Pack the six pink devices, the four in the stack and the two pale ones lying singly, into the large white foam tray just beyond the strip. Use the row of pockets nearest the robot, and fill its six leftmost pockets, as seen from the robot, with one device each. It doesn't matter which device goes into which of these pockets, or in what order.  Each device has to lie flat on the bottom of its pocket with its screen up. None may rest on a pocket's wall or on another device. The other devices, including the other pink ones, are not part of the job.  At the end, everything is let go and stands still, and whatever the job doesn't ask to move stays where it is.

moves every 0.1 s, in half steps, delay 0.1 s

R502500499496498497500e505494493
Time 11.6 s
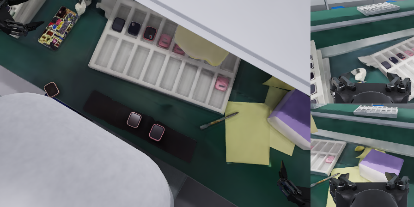C581 R605724242510559580599501487090e515702150 L412721354566557549560499420089e372700233

R507498496491494491500e519474469
R509494495483486482500e541444438
R503494501476476477500e563412417
R491502512470466475500e588382407
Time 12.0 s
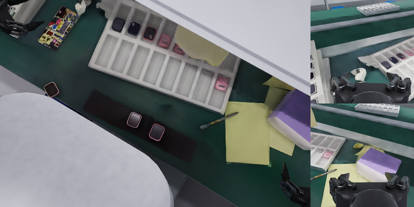C581 R607723242511565575599490495090e522692142 L412721354566557549560499420089e372700233

R469512526469458476500e608358415
R440528540470452483500e623340434
R405546548472446491500e637334463
R371566549475446500500e644340495
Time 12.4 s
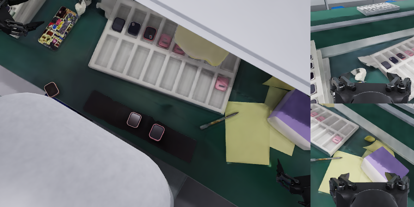C581 R598726250500577564594478526090e542666130 L412721354566557549560499420089e372700233

R343578539477448508500e643356526
R326582524479452516500e633380550
R323574507484458520500e618410565
R337562495487466521500e596436566
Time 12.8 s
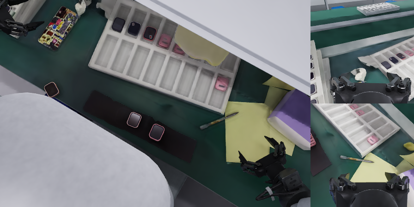C581 R568740257476582551582489556090e566642134 L412721354566557549560499420089e372700233

R369546486490476519500e573460558
R415528488493486513500e545480539
R461514492496494505500e520492519
R486502499
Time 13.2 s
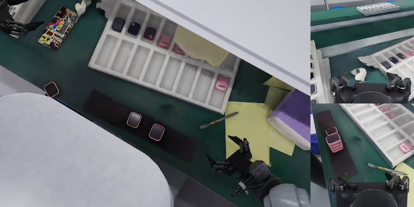C581 R551746255464582544577499564090e576636142 L412721354566557549560499420089e372700233

R496500500
hold
hold
hold
R474498507500500500477
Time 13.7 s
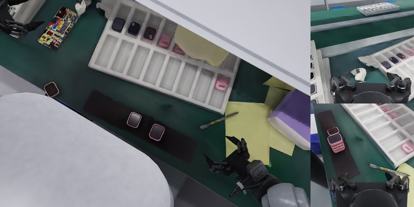C581 R550747255464582544576499564090e578635143 L412721354566557549560499420089e372700233

R450498512500500500477
R425498514498488501484
R420500513497478499500
R434498514496478497500
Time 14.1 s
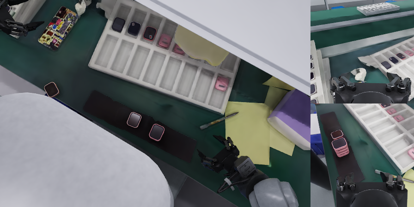C581 R539747257462583541573499569068e583636149 L412721354566557549560499420089e372700233

R434500514498476497500
R429500517498474497500
R433502512496478497500
R433502515498476497500
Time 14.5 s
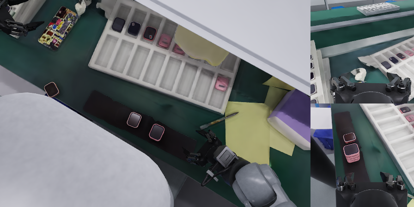C581 R527747260459585533562499578068e592636163 L412721354566557549560499420089e372700233

R434506514498476497500
R435506511497478499500
R459504505497486499500
R468506504499488498500
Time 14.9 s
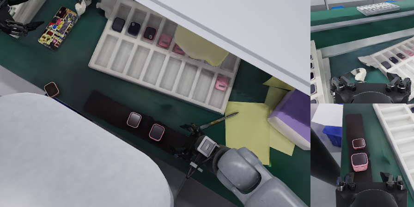C581 R517748262457586527553499585068e600637179 L412721354566557549560499420089e372700233

R472510507499490498500
R471510505497488499500
R477510504497490499500
R484508504499492498500
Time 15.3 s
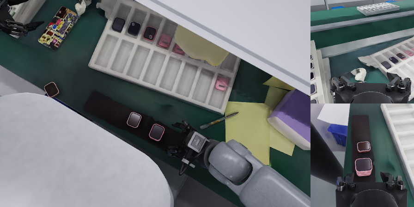C581 R512750263456587523546500589068e602638189 L412721354566557549560499420089e372700233

R488508502
R490506503499496498500e505492538
R490506503e505490541
R491504505500494500500
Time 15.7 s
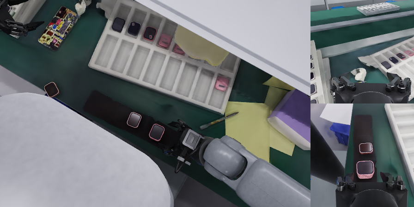C581 R509751264456587521543500590068e603638197 L412721354566557549560499420089e372700233

R491504505
R495504503499496498500
R496504500
R498502501
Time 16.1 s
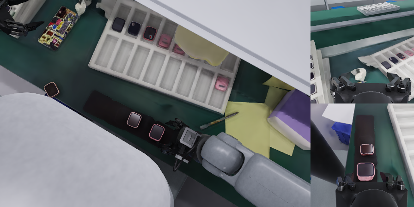C581 R508752264456588520541500591068e604638201 L412721354566557549560499420089e372700233

hold
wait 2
L499506498499500503500e495494496
L498522492499502507500e482480487
L496542480497504515500e461456476
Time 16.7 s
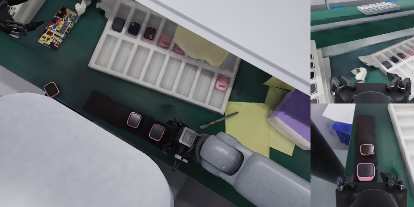C581 R508752264456588520541500591068e604638201 L412723354565558549561500420089e370697232

L495564466496506521500e445432467
L497578449495510524500e434412464
L500590429490512524500e430394468
L500594413489512522500e429380475
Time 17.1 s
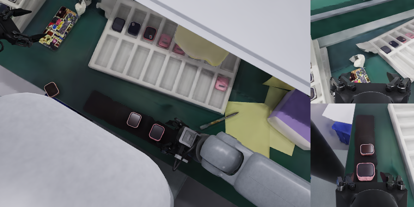C581 R508752264456588520541500591068e604638201 L410737346557569545556507418089e359681226

L500596397487510518500e434370484
L497594380484508516500e441366496
L496584369482506512500e450368509
L492572367483504510500e460378518
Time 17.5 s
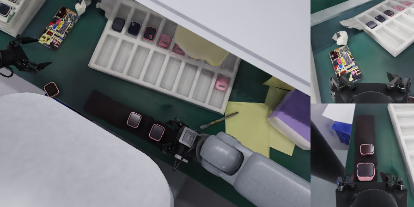C581 R508752264456588520541500591068e604638201 L410753328551577538552507415089e348660224

L488558372483502510500e470392524
L487542386483500507500e478412526
L492528411487498505500e486434524
L494516444492498502500e493462516
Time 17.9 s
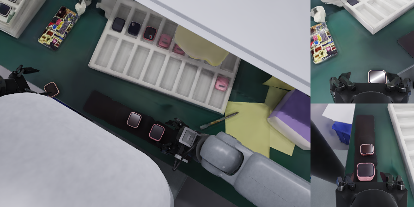C581 R508752264456588520541500591068e604638201 L407764304545584529552501415089e342640228

L500506475e497484506
L501502493
hold
hold
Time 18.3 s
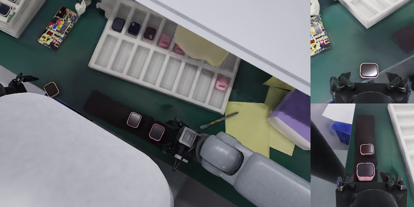C581 R508752264456588520541500591068e604638202 L407765301546584528552500415089e341637230

hold
R491514500 L504516500500502500477
R484530500 L510530501498502501477
R481534499 L514532508500500500484
R481530499 L515528510
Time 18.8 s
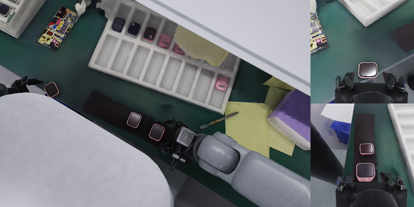C581 R506755265457588520541500591068e604639205 L408768301546585527552499414069e341639232

R485520502e497504540 L510522506
R489514501e498496538 L506514506
R496506500500498500471 L502506503500500500471
R498502501500498500471 L500502504500500500471
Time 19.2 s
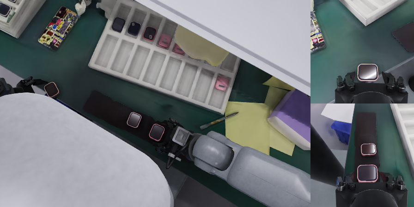C581 R504759265456588520541500591064e604641212 L410772302546584527552499415064e341643234

R498500501500500500480 L501502502500500500479
R500498500500500500490 L501500502500500500489
R501492502501500502490e500484512 L501492502500500500489
R503488505501500502490e500478512 L502486503501500502489
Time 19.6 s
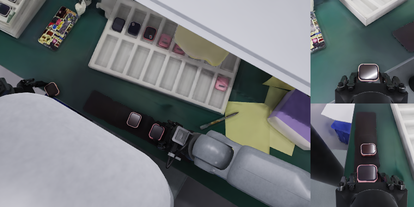C581 R504759265456587519541501591050e604640213 L410772302546584527552499415050e340642235

R515482526505498497490 L515470510499516498490
R524478546507496496490 L529456518499530494490
R528484555510496497490 L541456537503534494490
R534490561510498497490 L550466541503532494490
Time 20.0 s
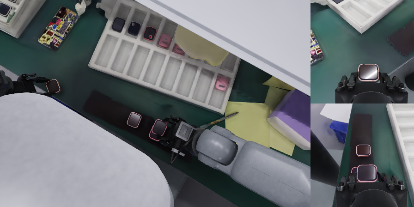C581 R507756271456587521539497592050e604636214 L414766305551584520540498408050e339640240

R524496539505498497490 L539478529502522495490
R522498543507498496490e498484522 L540484535502522495490
R525500548508496498490e497484524 L548488537502528495490
R524500539505498497490 L541488537504522495490
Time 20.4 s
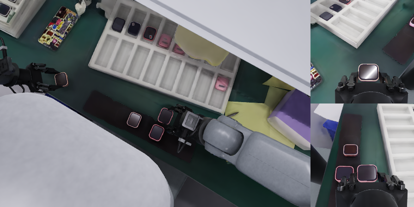C581 R512755281457587525538491592050e603633217 L424761312558581509519497402050e337642255

R526502538505498497490 L539492533503520496490
R525502545507496496490 L547494536500528496490
R522502540507498496490 L540492535502522495490
R521502541506498499490 L537498534500520496490
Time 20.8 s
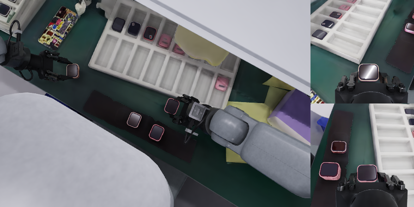C581 R518756289459587528537487592050e603632220 L433759319562579501503498400050e339643272

R525506548506496499490 L548500533500528496490
R524506539505498497490 L538496536503522496490
R521506538507498496490 L535502533501522497490
R524508546507496496490 L545506535500528496490
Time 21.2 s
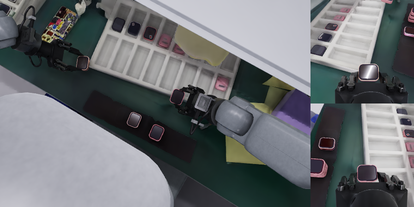C581 R521757296460586531535484592050e602632223 L441759323563577491489497401050e343641290

R521506538505498497490 L535500538503522498490
R518508536505498497490 L525508529502520499490
R517510534506496499490 L532510525500522496490
R519510535506496499490 L534508532502522499490
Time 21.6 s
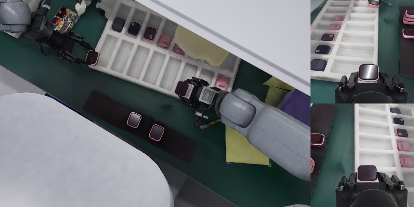C581 R526758304461586534533479592050e602632226 L449759329564574481472499404050e356632313

R513506520 L515508519500510500490
R508508514 L515508515
R506510515 L515510515
R506510515 L518508515
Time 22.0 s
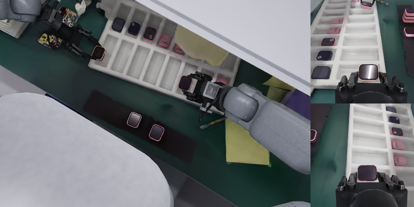C581 R529760309461585535532477592050e601633228 L454761334563574476465499406050e366630324

R505508513 L514506513
R503506510 L512506509
R502506508 L511504508
R501506506 L508502507
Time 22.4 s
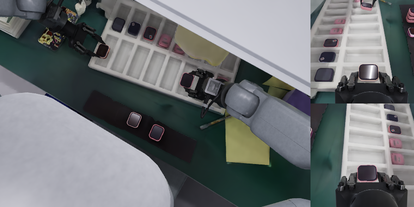C581 R530761311461585535532477592050e601634230 L456762336563574476465499406050e370630327

R501504506 L508502507
R501504506 L509502509
R501504506 L511504508
L507502505
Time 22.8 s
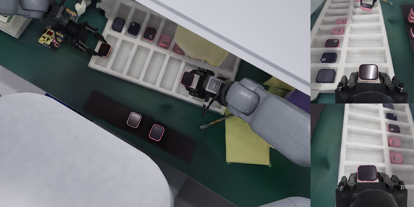C581 R531762312461585535532477592050e600634231 L458762337563574476465499406050e372630328

hold
hold
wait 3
R500504500499502498490 L500502500
R502506499 L498504501
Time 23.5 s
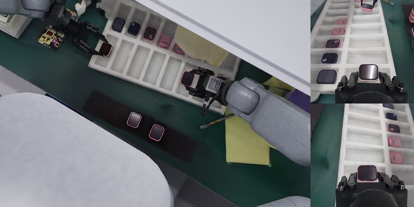C581 R531762312461585535532477592050e600635231 L458763337563574476465499406050e373631329

R500510500 L498510501
R500514500 L501514502
R500518500 L498510501
R502520499 L494506501
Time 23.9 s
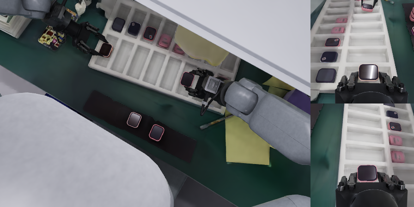C581 R531764312461586535533478592050e600636232 L458764337563574476465499406050e374631330

R502520499 L497506502505502509490
R502518499 L497510499508502518490
R502516499 L503512498508500523490
R502512499 L504516495508500523490
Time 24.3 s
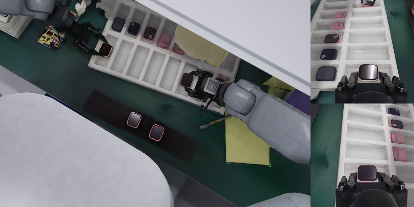C581 R530768312461585535533477592050e600638233 L458767338555581480466500406050e375630331

R502508499500500500514 L503516494505502513490
R501504502500500500514 L503514494
R503500501500500500511 L499514498
L498512501
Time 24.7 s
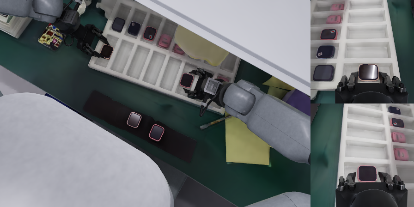C581 R531769312461585535533478592062e599638234 L458770337550585481465500406050e379630333

R502484499 L501506502500500500514
R502470499 L500502500500500500513
R491456480502500499505 L500498500500500500511
R483450461502500499505
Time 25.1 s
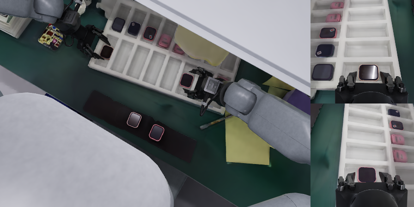C581 R530765311461585534532478592063e600636232 L458770337550585481465500406060e379630334

R486466467
R488478466497502502500 L500484500
R483482452492504502500 L500468500
R473480439490504503500 L505460476500500500505
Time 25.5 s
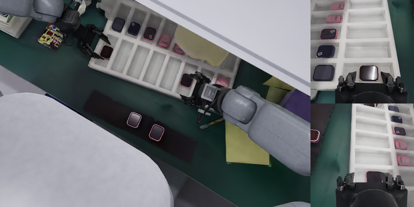C581 R526759304461586533533479592067e601633227 L458768338550585481465500406062e378629333

R472484438490504503500 L509458449500500500505
R483490461495502503500 L508472457
R488494470495502503500 L515484453
R489494467495504503500 L519490444
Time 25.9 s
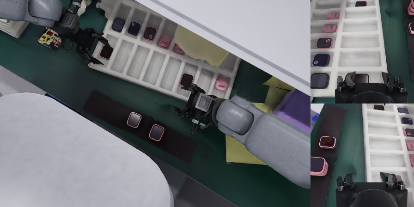C581 R522757294460587529535485593067e603632221 L460762331549585482465501406066e373627329

R481494458493504504500e505506472 L522486421
R489496472 L515490448
R487496473497502502500 L516496450
R485498465495502503500 L519500444500502500500
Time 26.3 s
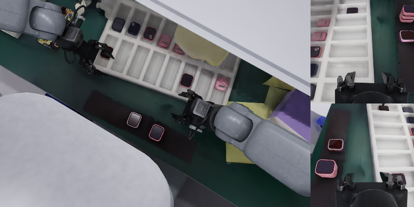C581 R519756288459587527537489592067e603632218 L464760320550585483465501406066e372627329

R481496458495502503500 L524498420
R491500471 L516496447
R489498472497502502500 L518498446
R486500467494504501500 L522502440
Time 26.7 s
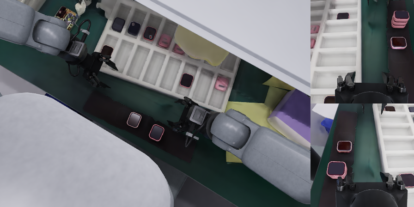C581 R516755282458587525537492592067e603633216 L467760310550585481464500407066e374629330

R481500458492504502500 L526502419497504499500
R486498471 L515502446
R489500472497502502500 L517504449
R486500467495502503500 L522506442
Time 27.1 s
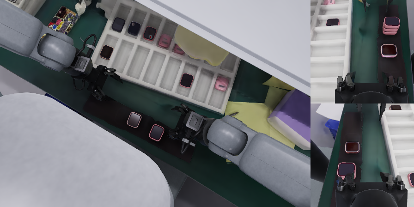C581 R513755276457588522539496592067e604633214 L471761299550585481463500407066e378632333

R482500460493502504500 L525504426
R488500470e500492500 L516502447
R491502475e499492503 L514506460
R491502480 L515510464
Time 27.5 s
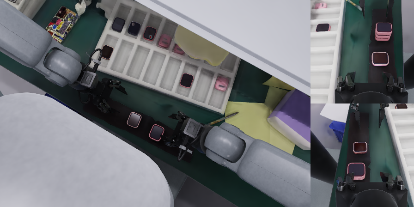C581 R511756270456587520540500592067e604633212 L476762289550584481463500407066e385637336

R489500481 L514508463
R493500483 L510506469e539510517
R494500485 L508506477e539504517
R496502489 L504504479
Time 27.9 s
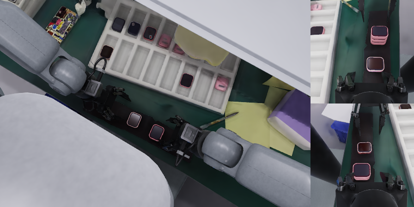C581 R509756267455587519540500592067e604633212 L478763283550584481463500407066e390640339

R497502490 L504504486
R498502492e499492510 L503504485
R498500492e500490512 L503504489e528498509
R498498492 L503502489e534496511
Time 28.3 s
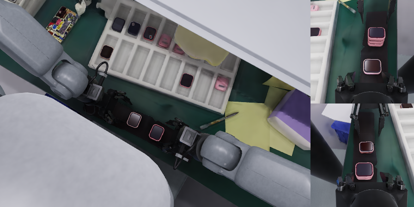C581 R508756265456587520540500592067e604633212 L480764280550584480464500407066e395641341

R496498493 L503502489
R497500495 L502502492
L501502493
L500500496e511496503
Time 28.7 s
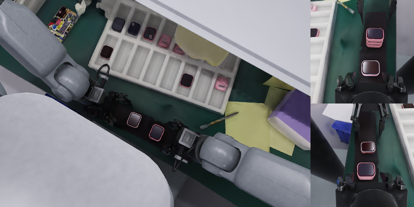C581 R508756264456587519540500592067e604632213 L480765279550585480463500407066e399641342

Le509496504
hold
hold
hold
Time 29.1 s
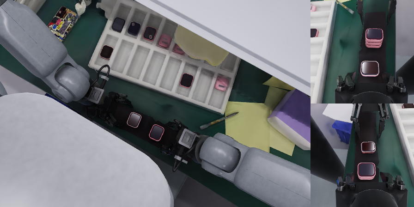C581 R508756264456587519540500592067e604632214 L480765278550584480463500407066e400642342

hold
R492514502 L507512492500502500500
R484528504499502498500 L515524485
R480532504 L517530486
R481528504 L516528491e556516510
R488522502 L511522496e556504510
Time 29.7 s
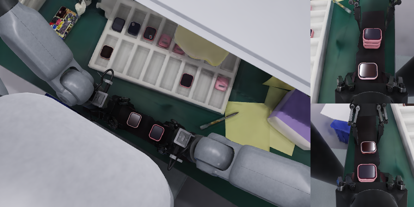C581 R505760265457588520541500591067e603636218 L483769276550584480462500407066e405645343

R492516502 L506516499
R495508503501500502472 L502508503501500502472
R497502504501500502472e496492518 L503504501500500500472
R501500502500500500480e496490518 L502500499500500500480e528490505
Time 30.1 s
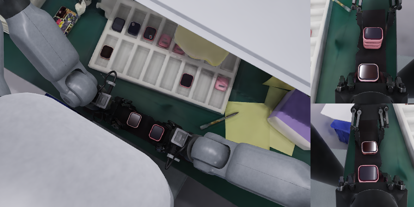C581 R503763265456587520541500591055e603638221 L484771276549585480462500407055e412645344

R503500501499500498490 L502500499500500500489e535486506
R503494505499500498490 L499494503501502502489
R502488508500500500490 L497488504500500500489
R506480531506498499490 L497470520
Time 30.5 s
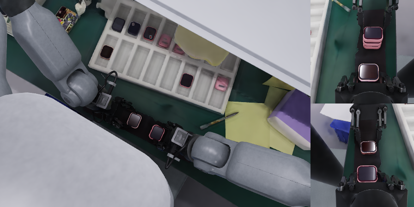C581 R504762265456588520541500591050e602637223 L484770276549585479462500408050e415643345

R509476550511496496490 L492458534e480440502
R513480564513496495490 L493462557e472432499
R515486567513496495490 L489470566500498500490
R516492566510496494490 L487478571
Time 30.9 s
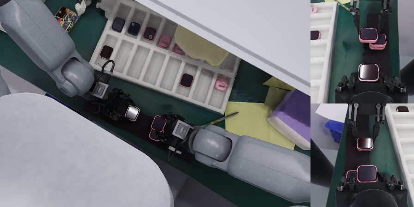C581 R506759274458587525539493592050e602634225 L482764283549584478462499408050e410633345

R514494566509496495490e490484535 L487484576
R514496566510496497490 L486488578503496501490
R514496566511496496490 L487490580
R515498565510496494490 L488494578
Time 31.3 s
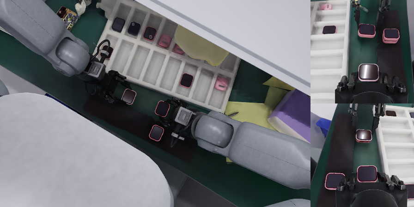C581 R509758287460587530537486592050e601633230 L479760296549585479463499407050e402624343

R512500567511496496490 L486498578e470480487
R512500567511496496490 L486498581e471484489
R515504565509496495490 L487498580502496499490
R513504564510496497490 L489502579
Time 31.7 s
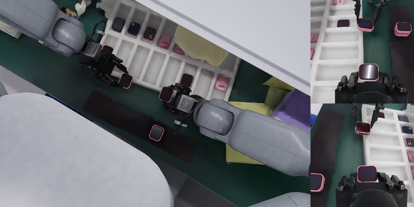C581 R512758299462585535535478591050e599632235 L476760310549585479463499407050e396620340

R511504560510496497490 L488504573
R507504537505498497490 L492502552
R503506530 L496504541
R502508529 L496506534
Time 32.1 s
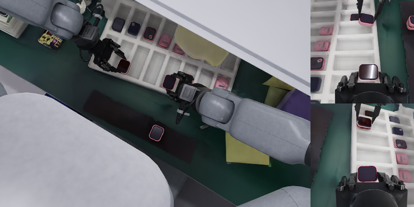C581 R514759309463584539532472590050e597633239 L474761322549585480464499407050e395619340

R504508528 L495508537
R504506523 L496508530
R501506518 L497506523
R500504516 L499504519
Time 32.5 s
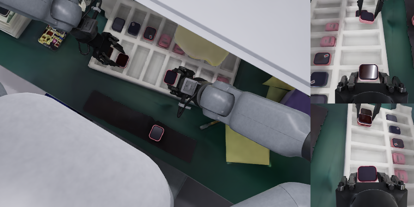C581 R516761314463584539532472590050e596634242 L473762328549585481464499407050e395620340

R498504513 L502502515
R500502512 L502502512
R499502510 L503500510
R499502510 L503502510
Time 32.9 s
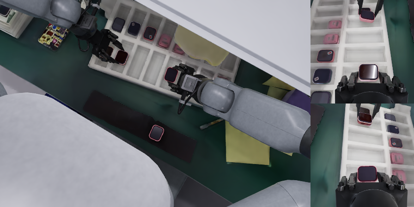C581 R516762316463584539532472590050e596634243 L472763331549585481465499407050e395620340

R499502510 L504502511
R498500508 L503500510
R497500504 L505498504e497502499
L505498502
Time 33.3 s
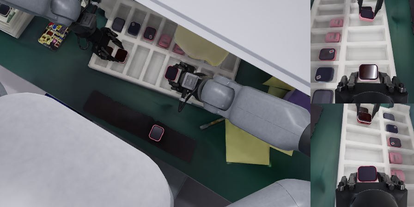C581 R516762317463584539532472590050e595635244 L472763332549585481464499407050e395620340

L504498500
hold
hold
hold
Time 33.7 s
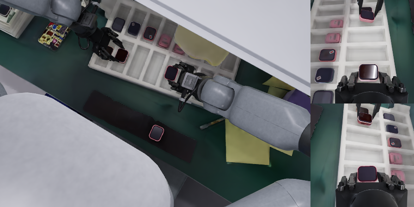C581 R516762317463584539532472590050e595635244 L472763332549585481464499407050e394621340

hold
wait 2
R500500500 L499502503500498500490
R498502501 L498504501
R498508501 L497508499
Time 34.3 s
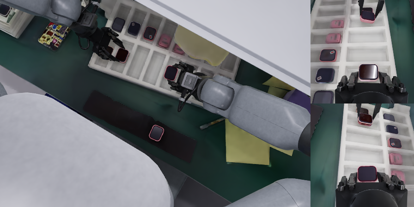C581 R516762317463584539532472591050e595635244 L473763332549585481465500406050e395621340

R500514500 L497514499
R500520500 L499520498
R502522499 L502522499
R500520500 L502522499
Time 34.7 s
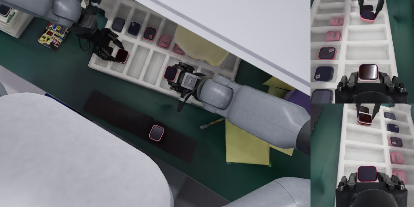C581 R516765318463584539532473591050e595636245 L472766332549585481465499406050e396623341

R499518498 L500522500
R499514498 L499518498
R499514498 L499514498
R500508500500500500514 L502508499500500500514
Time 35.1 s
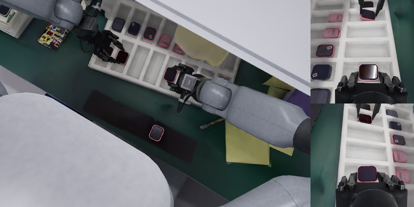C581 R516767317463584539532473591050e594638246 L472770332549585481465499406050e397625341

R500504500500500500514 L502504499500500500514
R500500500500500500511 L502500499500500500511
L500498500
R500484500 L500484500
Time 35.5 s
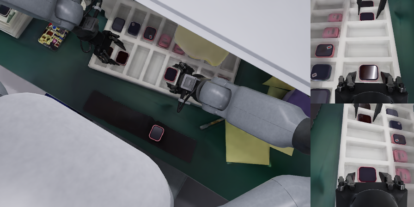C581 R516768318463584539532473591062e594638246 L472770332549585481465499406062e398625341

R500470500 L500470500
R506450485502500499505 L507464476500500500505
R510438469502502499505 L512466448500500500505
R510456474 L510478453
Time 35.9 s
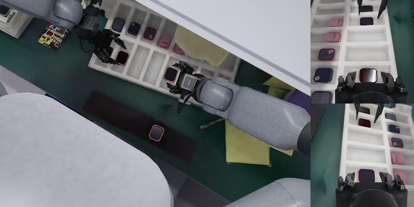C581 R516760314463584539532472591066e596634243 L474764329549585482465500406065e396622340

R513472479 L513486449
R517478472 L519490444
R517474470 L525488426497504499500
R519474469 L529490424e507514505
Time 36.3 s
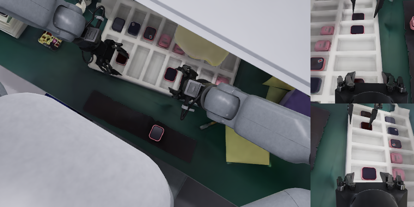C581 R517755310463584539532472590066e598630237 L477762320549585482465500406066e396621340

R522476469 L527492425e510520506
R521478468 L527492425497504499500
R521478468 L527494425
R523478467e514490439 L528496427500504500500
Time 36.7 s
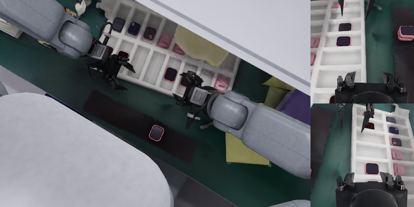C581 R521751303463584539532472590066e601626227 L483760305549585481463500407066e400624342

R524478469e512492439 L527496425
R524480469 L527496425497504499500
R523480467 L528496423497506499500
R521480468 L527498425
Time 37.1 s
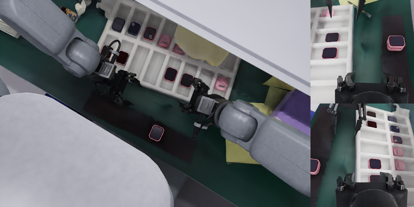C581 R525747298463584539532472591066e602624218 L488760294549585480462501408066e406629344

R522480469 L528498427e533544507
R522480469 L526500428498504501500e535546506
R521482472 L526498431
R514488483 L518498454
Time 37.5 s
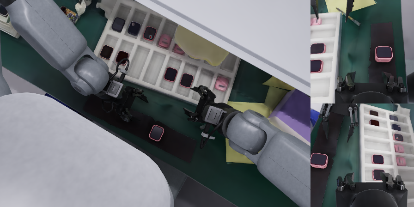C581 R529744291463585539532472591066e603622207 L494760280549585479460500408066e414636345

R510490485 L514500463
R509490483 L514502467
R510490485 L513502465e541512500
R509492488 L509502472e541504500
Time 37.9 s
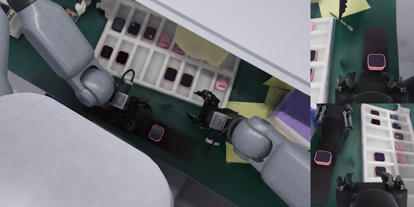C581 R531742288464585539532472590066e603622199 L498760272549585479460500409066e421641346

R506494490 L506502478
R505494493 L505502484
R503496494 L505502484
R503496496 L504500486e528496501
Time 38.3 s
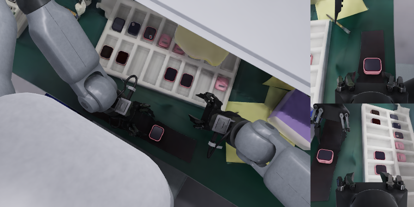C581 R533741286464584539532472590066e602622195 L499760270549585478459500409066e426642346

R502496495 L502500487e531492499
R502496495 L501502490
R502496495 L503502489
R502496495 L502500492
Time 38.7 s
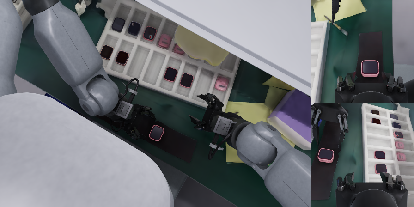C581 R533741285464584539533472590066e602622193 L500760267549585478459500409066e431641345

R501498497 L502500495e518492499
Le515490498
hold
hold
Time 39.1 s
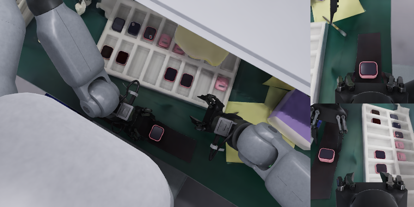C581 R533741285464584539533472590066e602622192 L500760266549585478459500409066e434641345

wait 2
L507514496
L516526491
L519530489
L518526492e539512492
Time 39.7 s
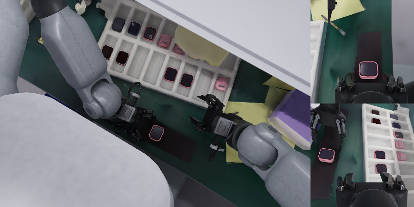C581 R533741285463584539533472590066e602622192 L502764265548585478459500409066e436644345

L512520493e537504493
L506516494
L503508501500502500472
L501504497500502500472
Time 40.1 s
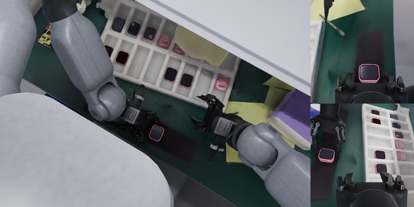C581 R533741285463584539533472590066e602622192 L504767264548585478459500409059e441645344

L499502498500500500480
L500500500500500500490
L498494501498500501490e509486500
L498488501498500501490e507480501
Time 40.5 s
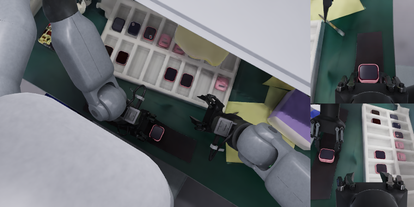C581 R533741285463584539533472590066e602622192 L504767265548585478459500409050e441645344

L495476524500498500490
L488468541
L484474562502496499490
L483482569
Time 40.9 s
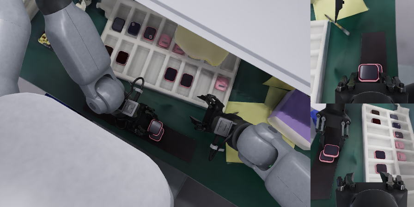C581 R533741285463584539533472590066e602622192 L503763270548585478459499409050e438638345

L478486572500496500490
L488490552
L488494552
L484496562500498500490
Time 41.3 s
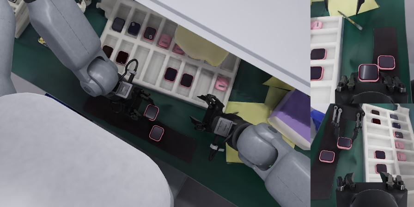C581 R533741285463584539533472590066e602622192 L499760282549585479461499408050e429629346

L481496581
L488498557
L489498554502496499490e462486498
L484500562e454486496
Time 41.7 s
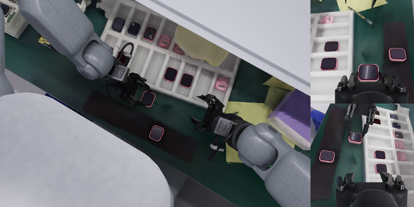C581 R533741285463584539533472590066e602622192 L496759294549585479462499408050e421623345

L480500580502494499490
L489500559
L489502554
L484504562500498500490
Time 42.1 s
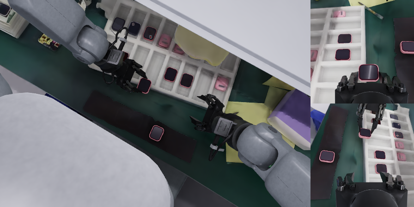C581 R533741285463584539533472590066e602622192 L493759305550584480463499407050e414621344

L481506577
L488504557
L491506546
L490508540
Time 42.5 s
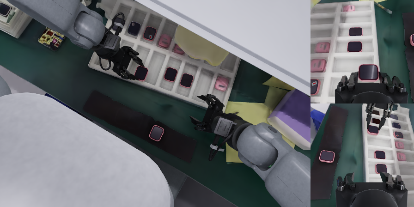C581 R533741285463584539533472590066e602622192 L490760316550585480464499407050e411619344

L490508540
L492508532
L494506526e486508499
L493506520e486508499
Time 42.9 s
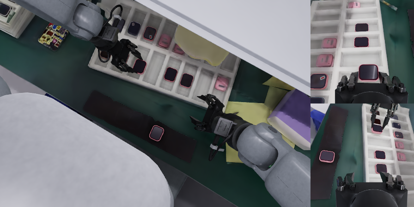C581 R533741285463584539533472590067e602622192 L488762323550585481464500407050e410619344

L496504514
L499504510
L499504510
L497504511
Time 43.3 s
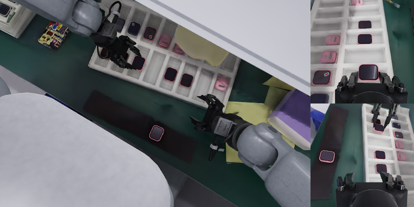C581 R533741285463584539533472590067e602622192 L487763326550585481465500406050e409620344

L497502511
L498502508
L499502503
hold
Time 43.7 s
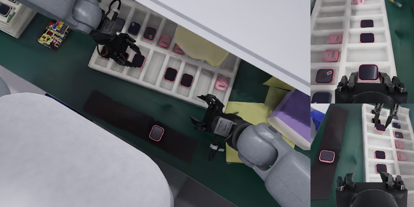C581 R533741285463584539533472590067e602622192 L487763327550585481465500406050e409620344

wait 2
L497504499
L497506499
L497512499
L499514498
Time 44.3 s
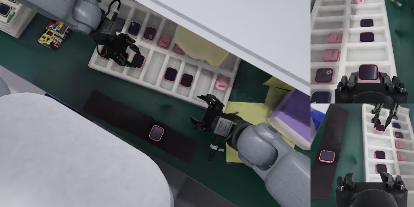C581 R533741285463584539533472590067e602622192 L487764327550585481465500406050e409621344

L500518500
L503518501
L503520501
L504522500
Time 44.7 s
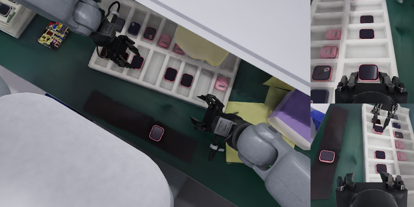C581 R533741285463584539533472590067e602622192 L486767327550585481465500406050e410624344

L502518499
L502512499
L504506500501500502514
L504502500500500500514
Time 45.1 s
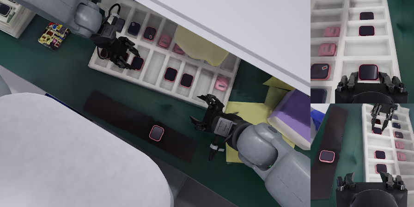C581 R533741285463584539533472590067e602622192 L486770327550585481465500406050e411626345

L504498500500500500511
L502498499
L502482499
L500468500
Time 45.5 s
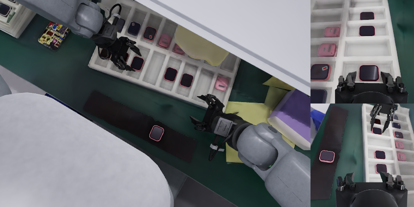C581 R533741285463584539533472590067e602622192 L487770327549585481465500406062e411626345

L503458477500500500505
L502458451500500500505
L508466427e484488495
L509480422497502499500e492502498
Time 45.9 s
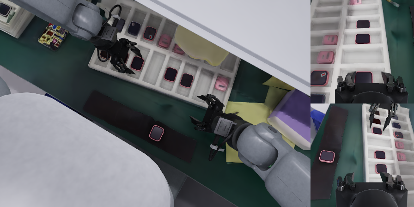C581 R533741285463584539533472590067e602622192 L487762320549585482465500406066e409621344

L514484419497504499500
L509492449
L509496447
L512498439500504500500
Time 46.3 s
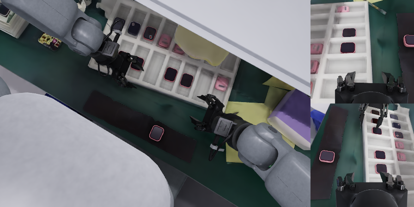C581 R533741285463584539533472590067e602622192 L489761310549585482465501406066e410622344

L514496414497506499500
L509498447
L509500447
L514502439500504500500
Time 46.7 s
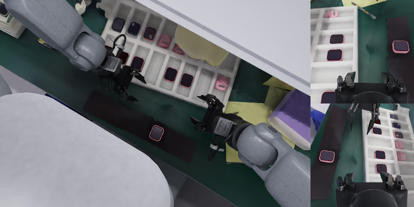C581 R533741285463584539533472590067e602622192 L492760298549585481463500407066e414625345

L515500416498506501500
L509500447e514528504
L511502446e513534502
L515506441499502498500
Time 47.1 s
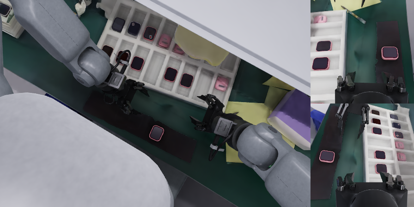C581 R533741285463584539533472590067e602622192 L494761287549585479461500408066e419630346

L515506425497506499500
L509504449
L510504460
L510508465
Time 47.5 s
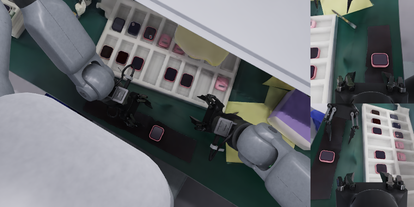C581 R533741285463584539533472590067e602622192 L497762277549585478459500409066e424637346

L510508460
L508506468
L507504476e535508497
L505504481e536500498
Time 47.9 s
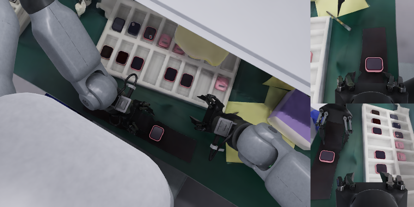C581 R533741285463584539533472590067e602622192 L499763270549584478459499409066e429641346

L501504486
L501502490
L502504487
L504504486e530500497
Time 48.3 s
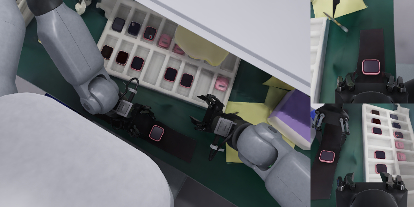C581 R533741285463584539533472590067e602622192 L499764268549585478459500409066e433642345

L504502486e534496495
L502502495
hold
hold
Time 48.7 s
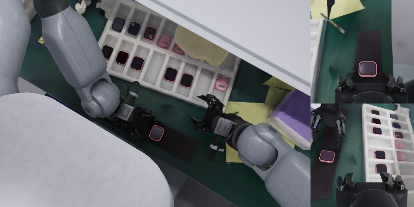C581 R533741285463584539533472590067e602622192 L500764266549584477459499409066e438642345

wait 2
L508514498
L518526495
L520530491
L518526492
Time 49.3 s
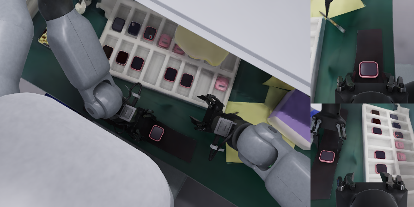C581 R533741285463584539533472590067e602622192 L502768266548585478459500409066e440644344

L512520493
L509514495e522508495
L504506495500500500472e520500496
L499502498500500500472
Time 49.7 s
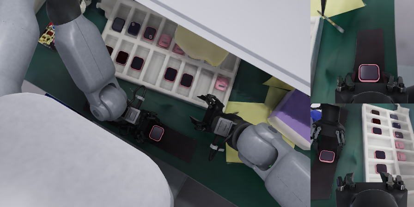C581 R533741285463584539533472590067e602622192 L504771264549584478459499409063e443648343

L500500500500500500480
L500498500500500500489
L501492502500500500489
L499486503500500500489
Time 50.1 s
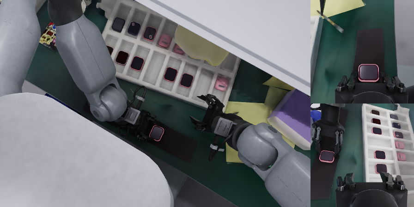C581 R533741285463584539533472590067e602622192 L504771265549585478459500409050e444647343

L498470517502498499490
L498456533503496498490
L498460554
L497468564502498499490
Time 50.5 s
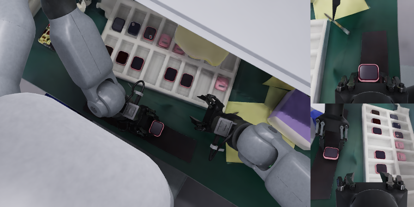C581 R533741285463584539533472590067e602622192 L504765269549584479460501408050e441641344

L498476570504496500490
L499482572
L497486573502496499490
L498490579503494498490
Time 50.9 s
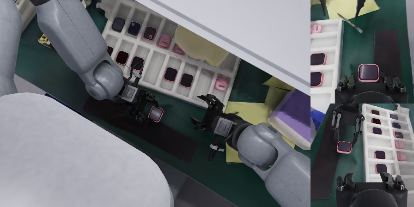C581 R533741285463584539533472590067e602622192 L503761282550585481461502408050e433631345

L496494575503496498490
L497496577503496498490
L495498578
L497500577504496500490e461488499
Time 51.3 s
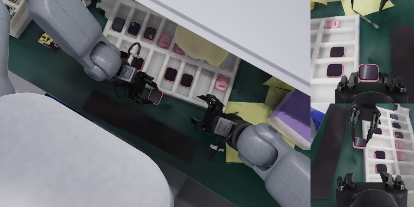C581 R533741285463584539533472590067e602622192 L503760297551584484464504407050e426625345

L497502577504496500490e462494498
L498502570
L499500548503498498490
L499506539
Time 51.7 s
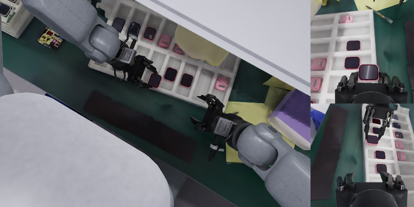C581 R533741285463584539533472590067e602622192 L502760312552585487466507406050e421623345

L497508531
L497510536
L498508529
L499506523
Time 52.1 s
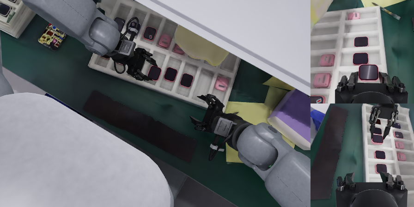C581 R533741285463584539533472590067e602622192 L502761317552584487466507406050e420622345

L496506518
L496506514
L497506511
L499506510
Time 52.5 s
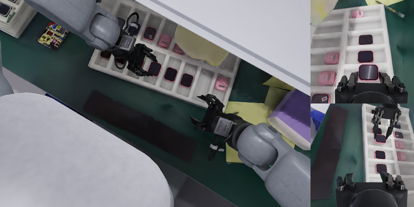C581 R533741285463584539533472590067e602622192 L502762320552584488466507406050e420623345

L496506509
L496504509
L496504505
hold
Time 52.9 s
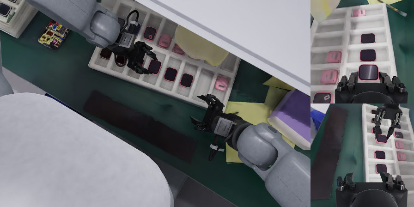C581 R533741285463584539533472590067e602622192 L502762322552584488466507406050e419623345

hold
hold
hold
hold
hold
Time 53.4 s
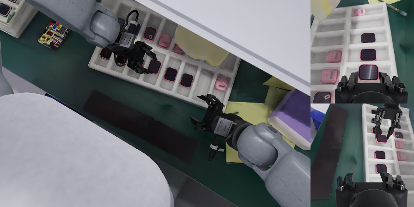C581 R533741285463584539533472590067e602622192 L502763322552584487466507406050e419623345

hold
L500504500
L500506500
L500510500
L502514499
L502518499
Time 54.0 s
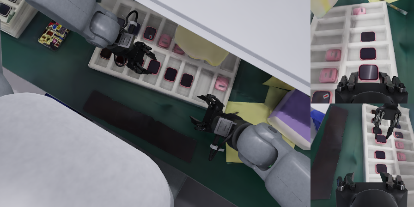C581 R533741285463584539533472590067e602622192 L501764322552585487466507406050e419624345

L503518498
L504520500
L504520500
L504514500
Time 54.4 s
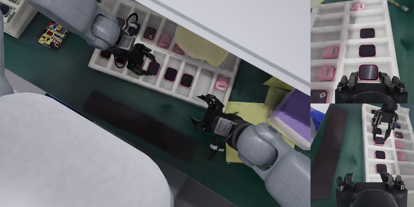C581 R533741285463584539533472590067e602622192 L501768322552585487466507406050e421627346

L504510500
L504504500500500500514
L504500500500500500514
L504498500500500500511
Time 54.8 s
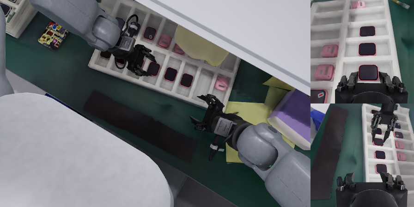C581 R533741285463584539533472590067e602622192 L501770322552585487466507406059e422629346

L503498498
L503482498
L502468499
L482450501500500500505
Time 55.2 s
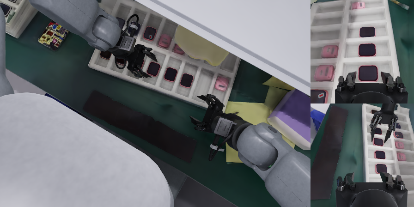C581 R533741285463584539533472590067e602622192 L501769322552585487466507406062e421627346

L461442504500500500505
L444448506
L439458509e421464482
L435464511e417470478
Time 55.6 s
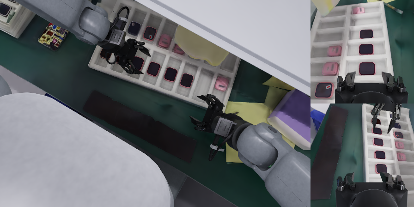C581 R533741285463584539533472590067e602622192 L493759323552585487465507406066e411619344

L455474509
L456476511
L443472513
L433470519
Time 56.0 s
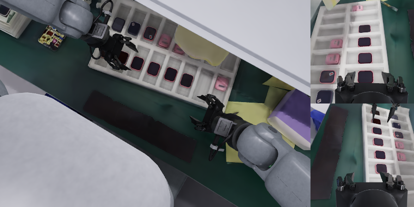C581 R533741285463584539533472590067e602622192 L482753325551585487465507406066e399614340

L454478512
L455478514
L444474515
L434474521e425484455
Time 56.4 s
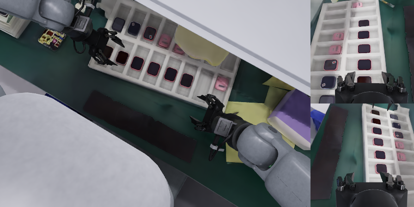C581 R533741285463584539533472590067e602622192 L471749328551585487465506406066e388609334

L455480514e444492465
L455480514
L444478515
L436478520
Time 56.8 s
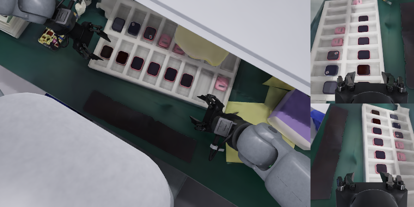C581 R533741285463584539533472590067e602622192 L459744331551585486465506406066e376605326

L453482519
L461486517
L464488513
L464490513
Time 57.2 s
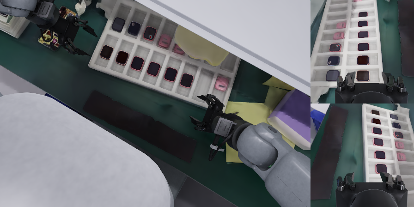C581 R533741285463584539533472590067e602622192 L450741333551585487466506406066e371602320

L472490511e483494482
L478492510e487496484
L484492509
L487494505
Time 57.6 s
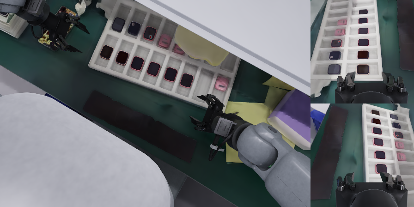C581 R533741285463584539533472590067e602622192 L445740335552585487466506406066e369600317

L489496504
L489496504
L490496506
L490496506
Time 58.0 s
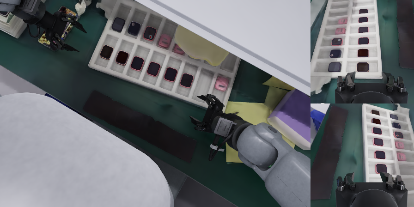C581 R533741285463584539533472590067e602622192 L443739336552585487466506406066e368599316

L491496505
L495496503
hold
hold
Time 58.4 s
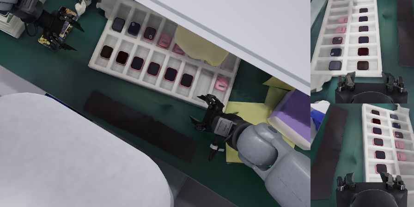C581 R533741285463584539533472590067e602622192 L441739336552585487466506406066e368599316

hold
hold
hold
hold
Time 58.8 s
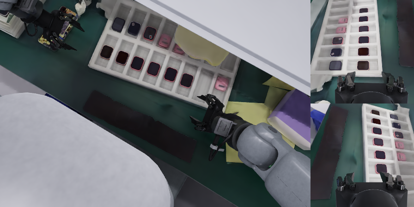C581 R533741285463584539533472590067e602622192 L441738336552585487466506406066e368598316

hold
hold
hold
hold
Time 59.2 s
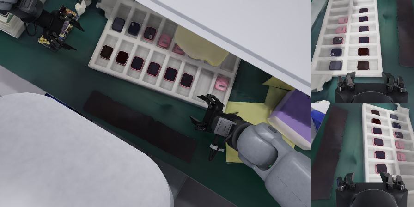C581 R533741285463584539533472590067e602622192 L441738336552585487466507406066e368598316

hold
hold
hold
hold
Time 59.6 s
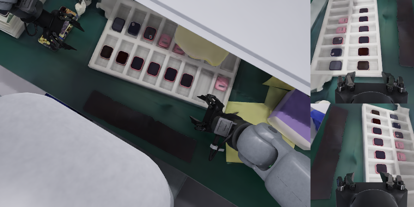C581 R533741285463584539533472590067e602622192 L441738336552585487466507406066e368598316

done
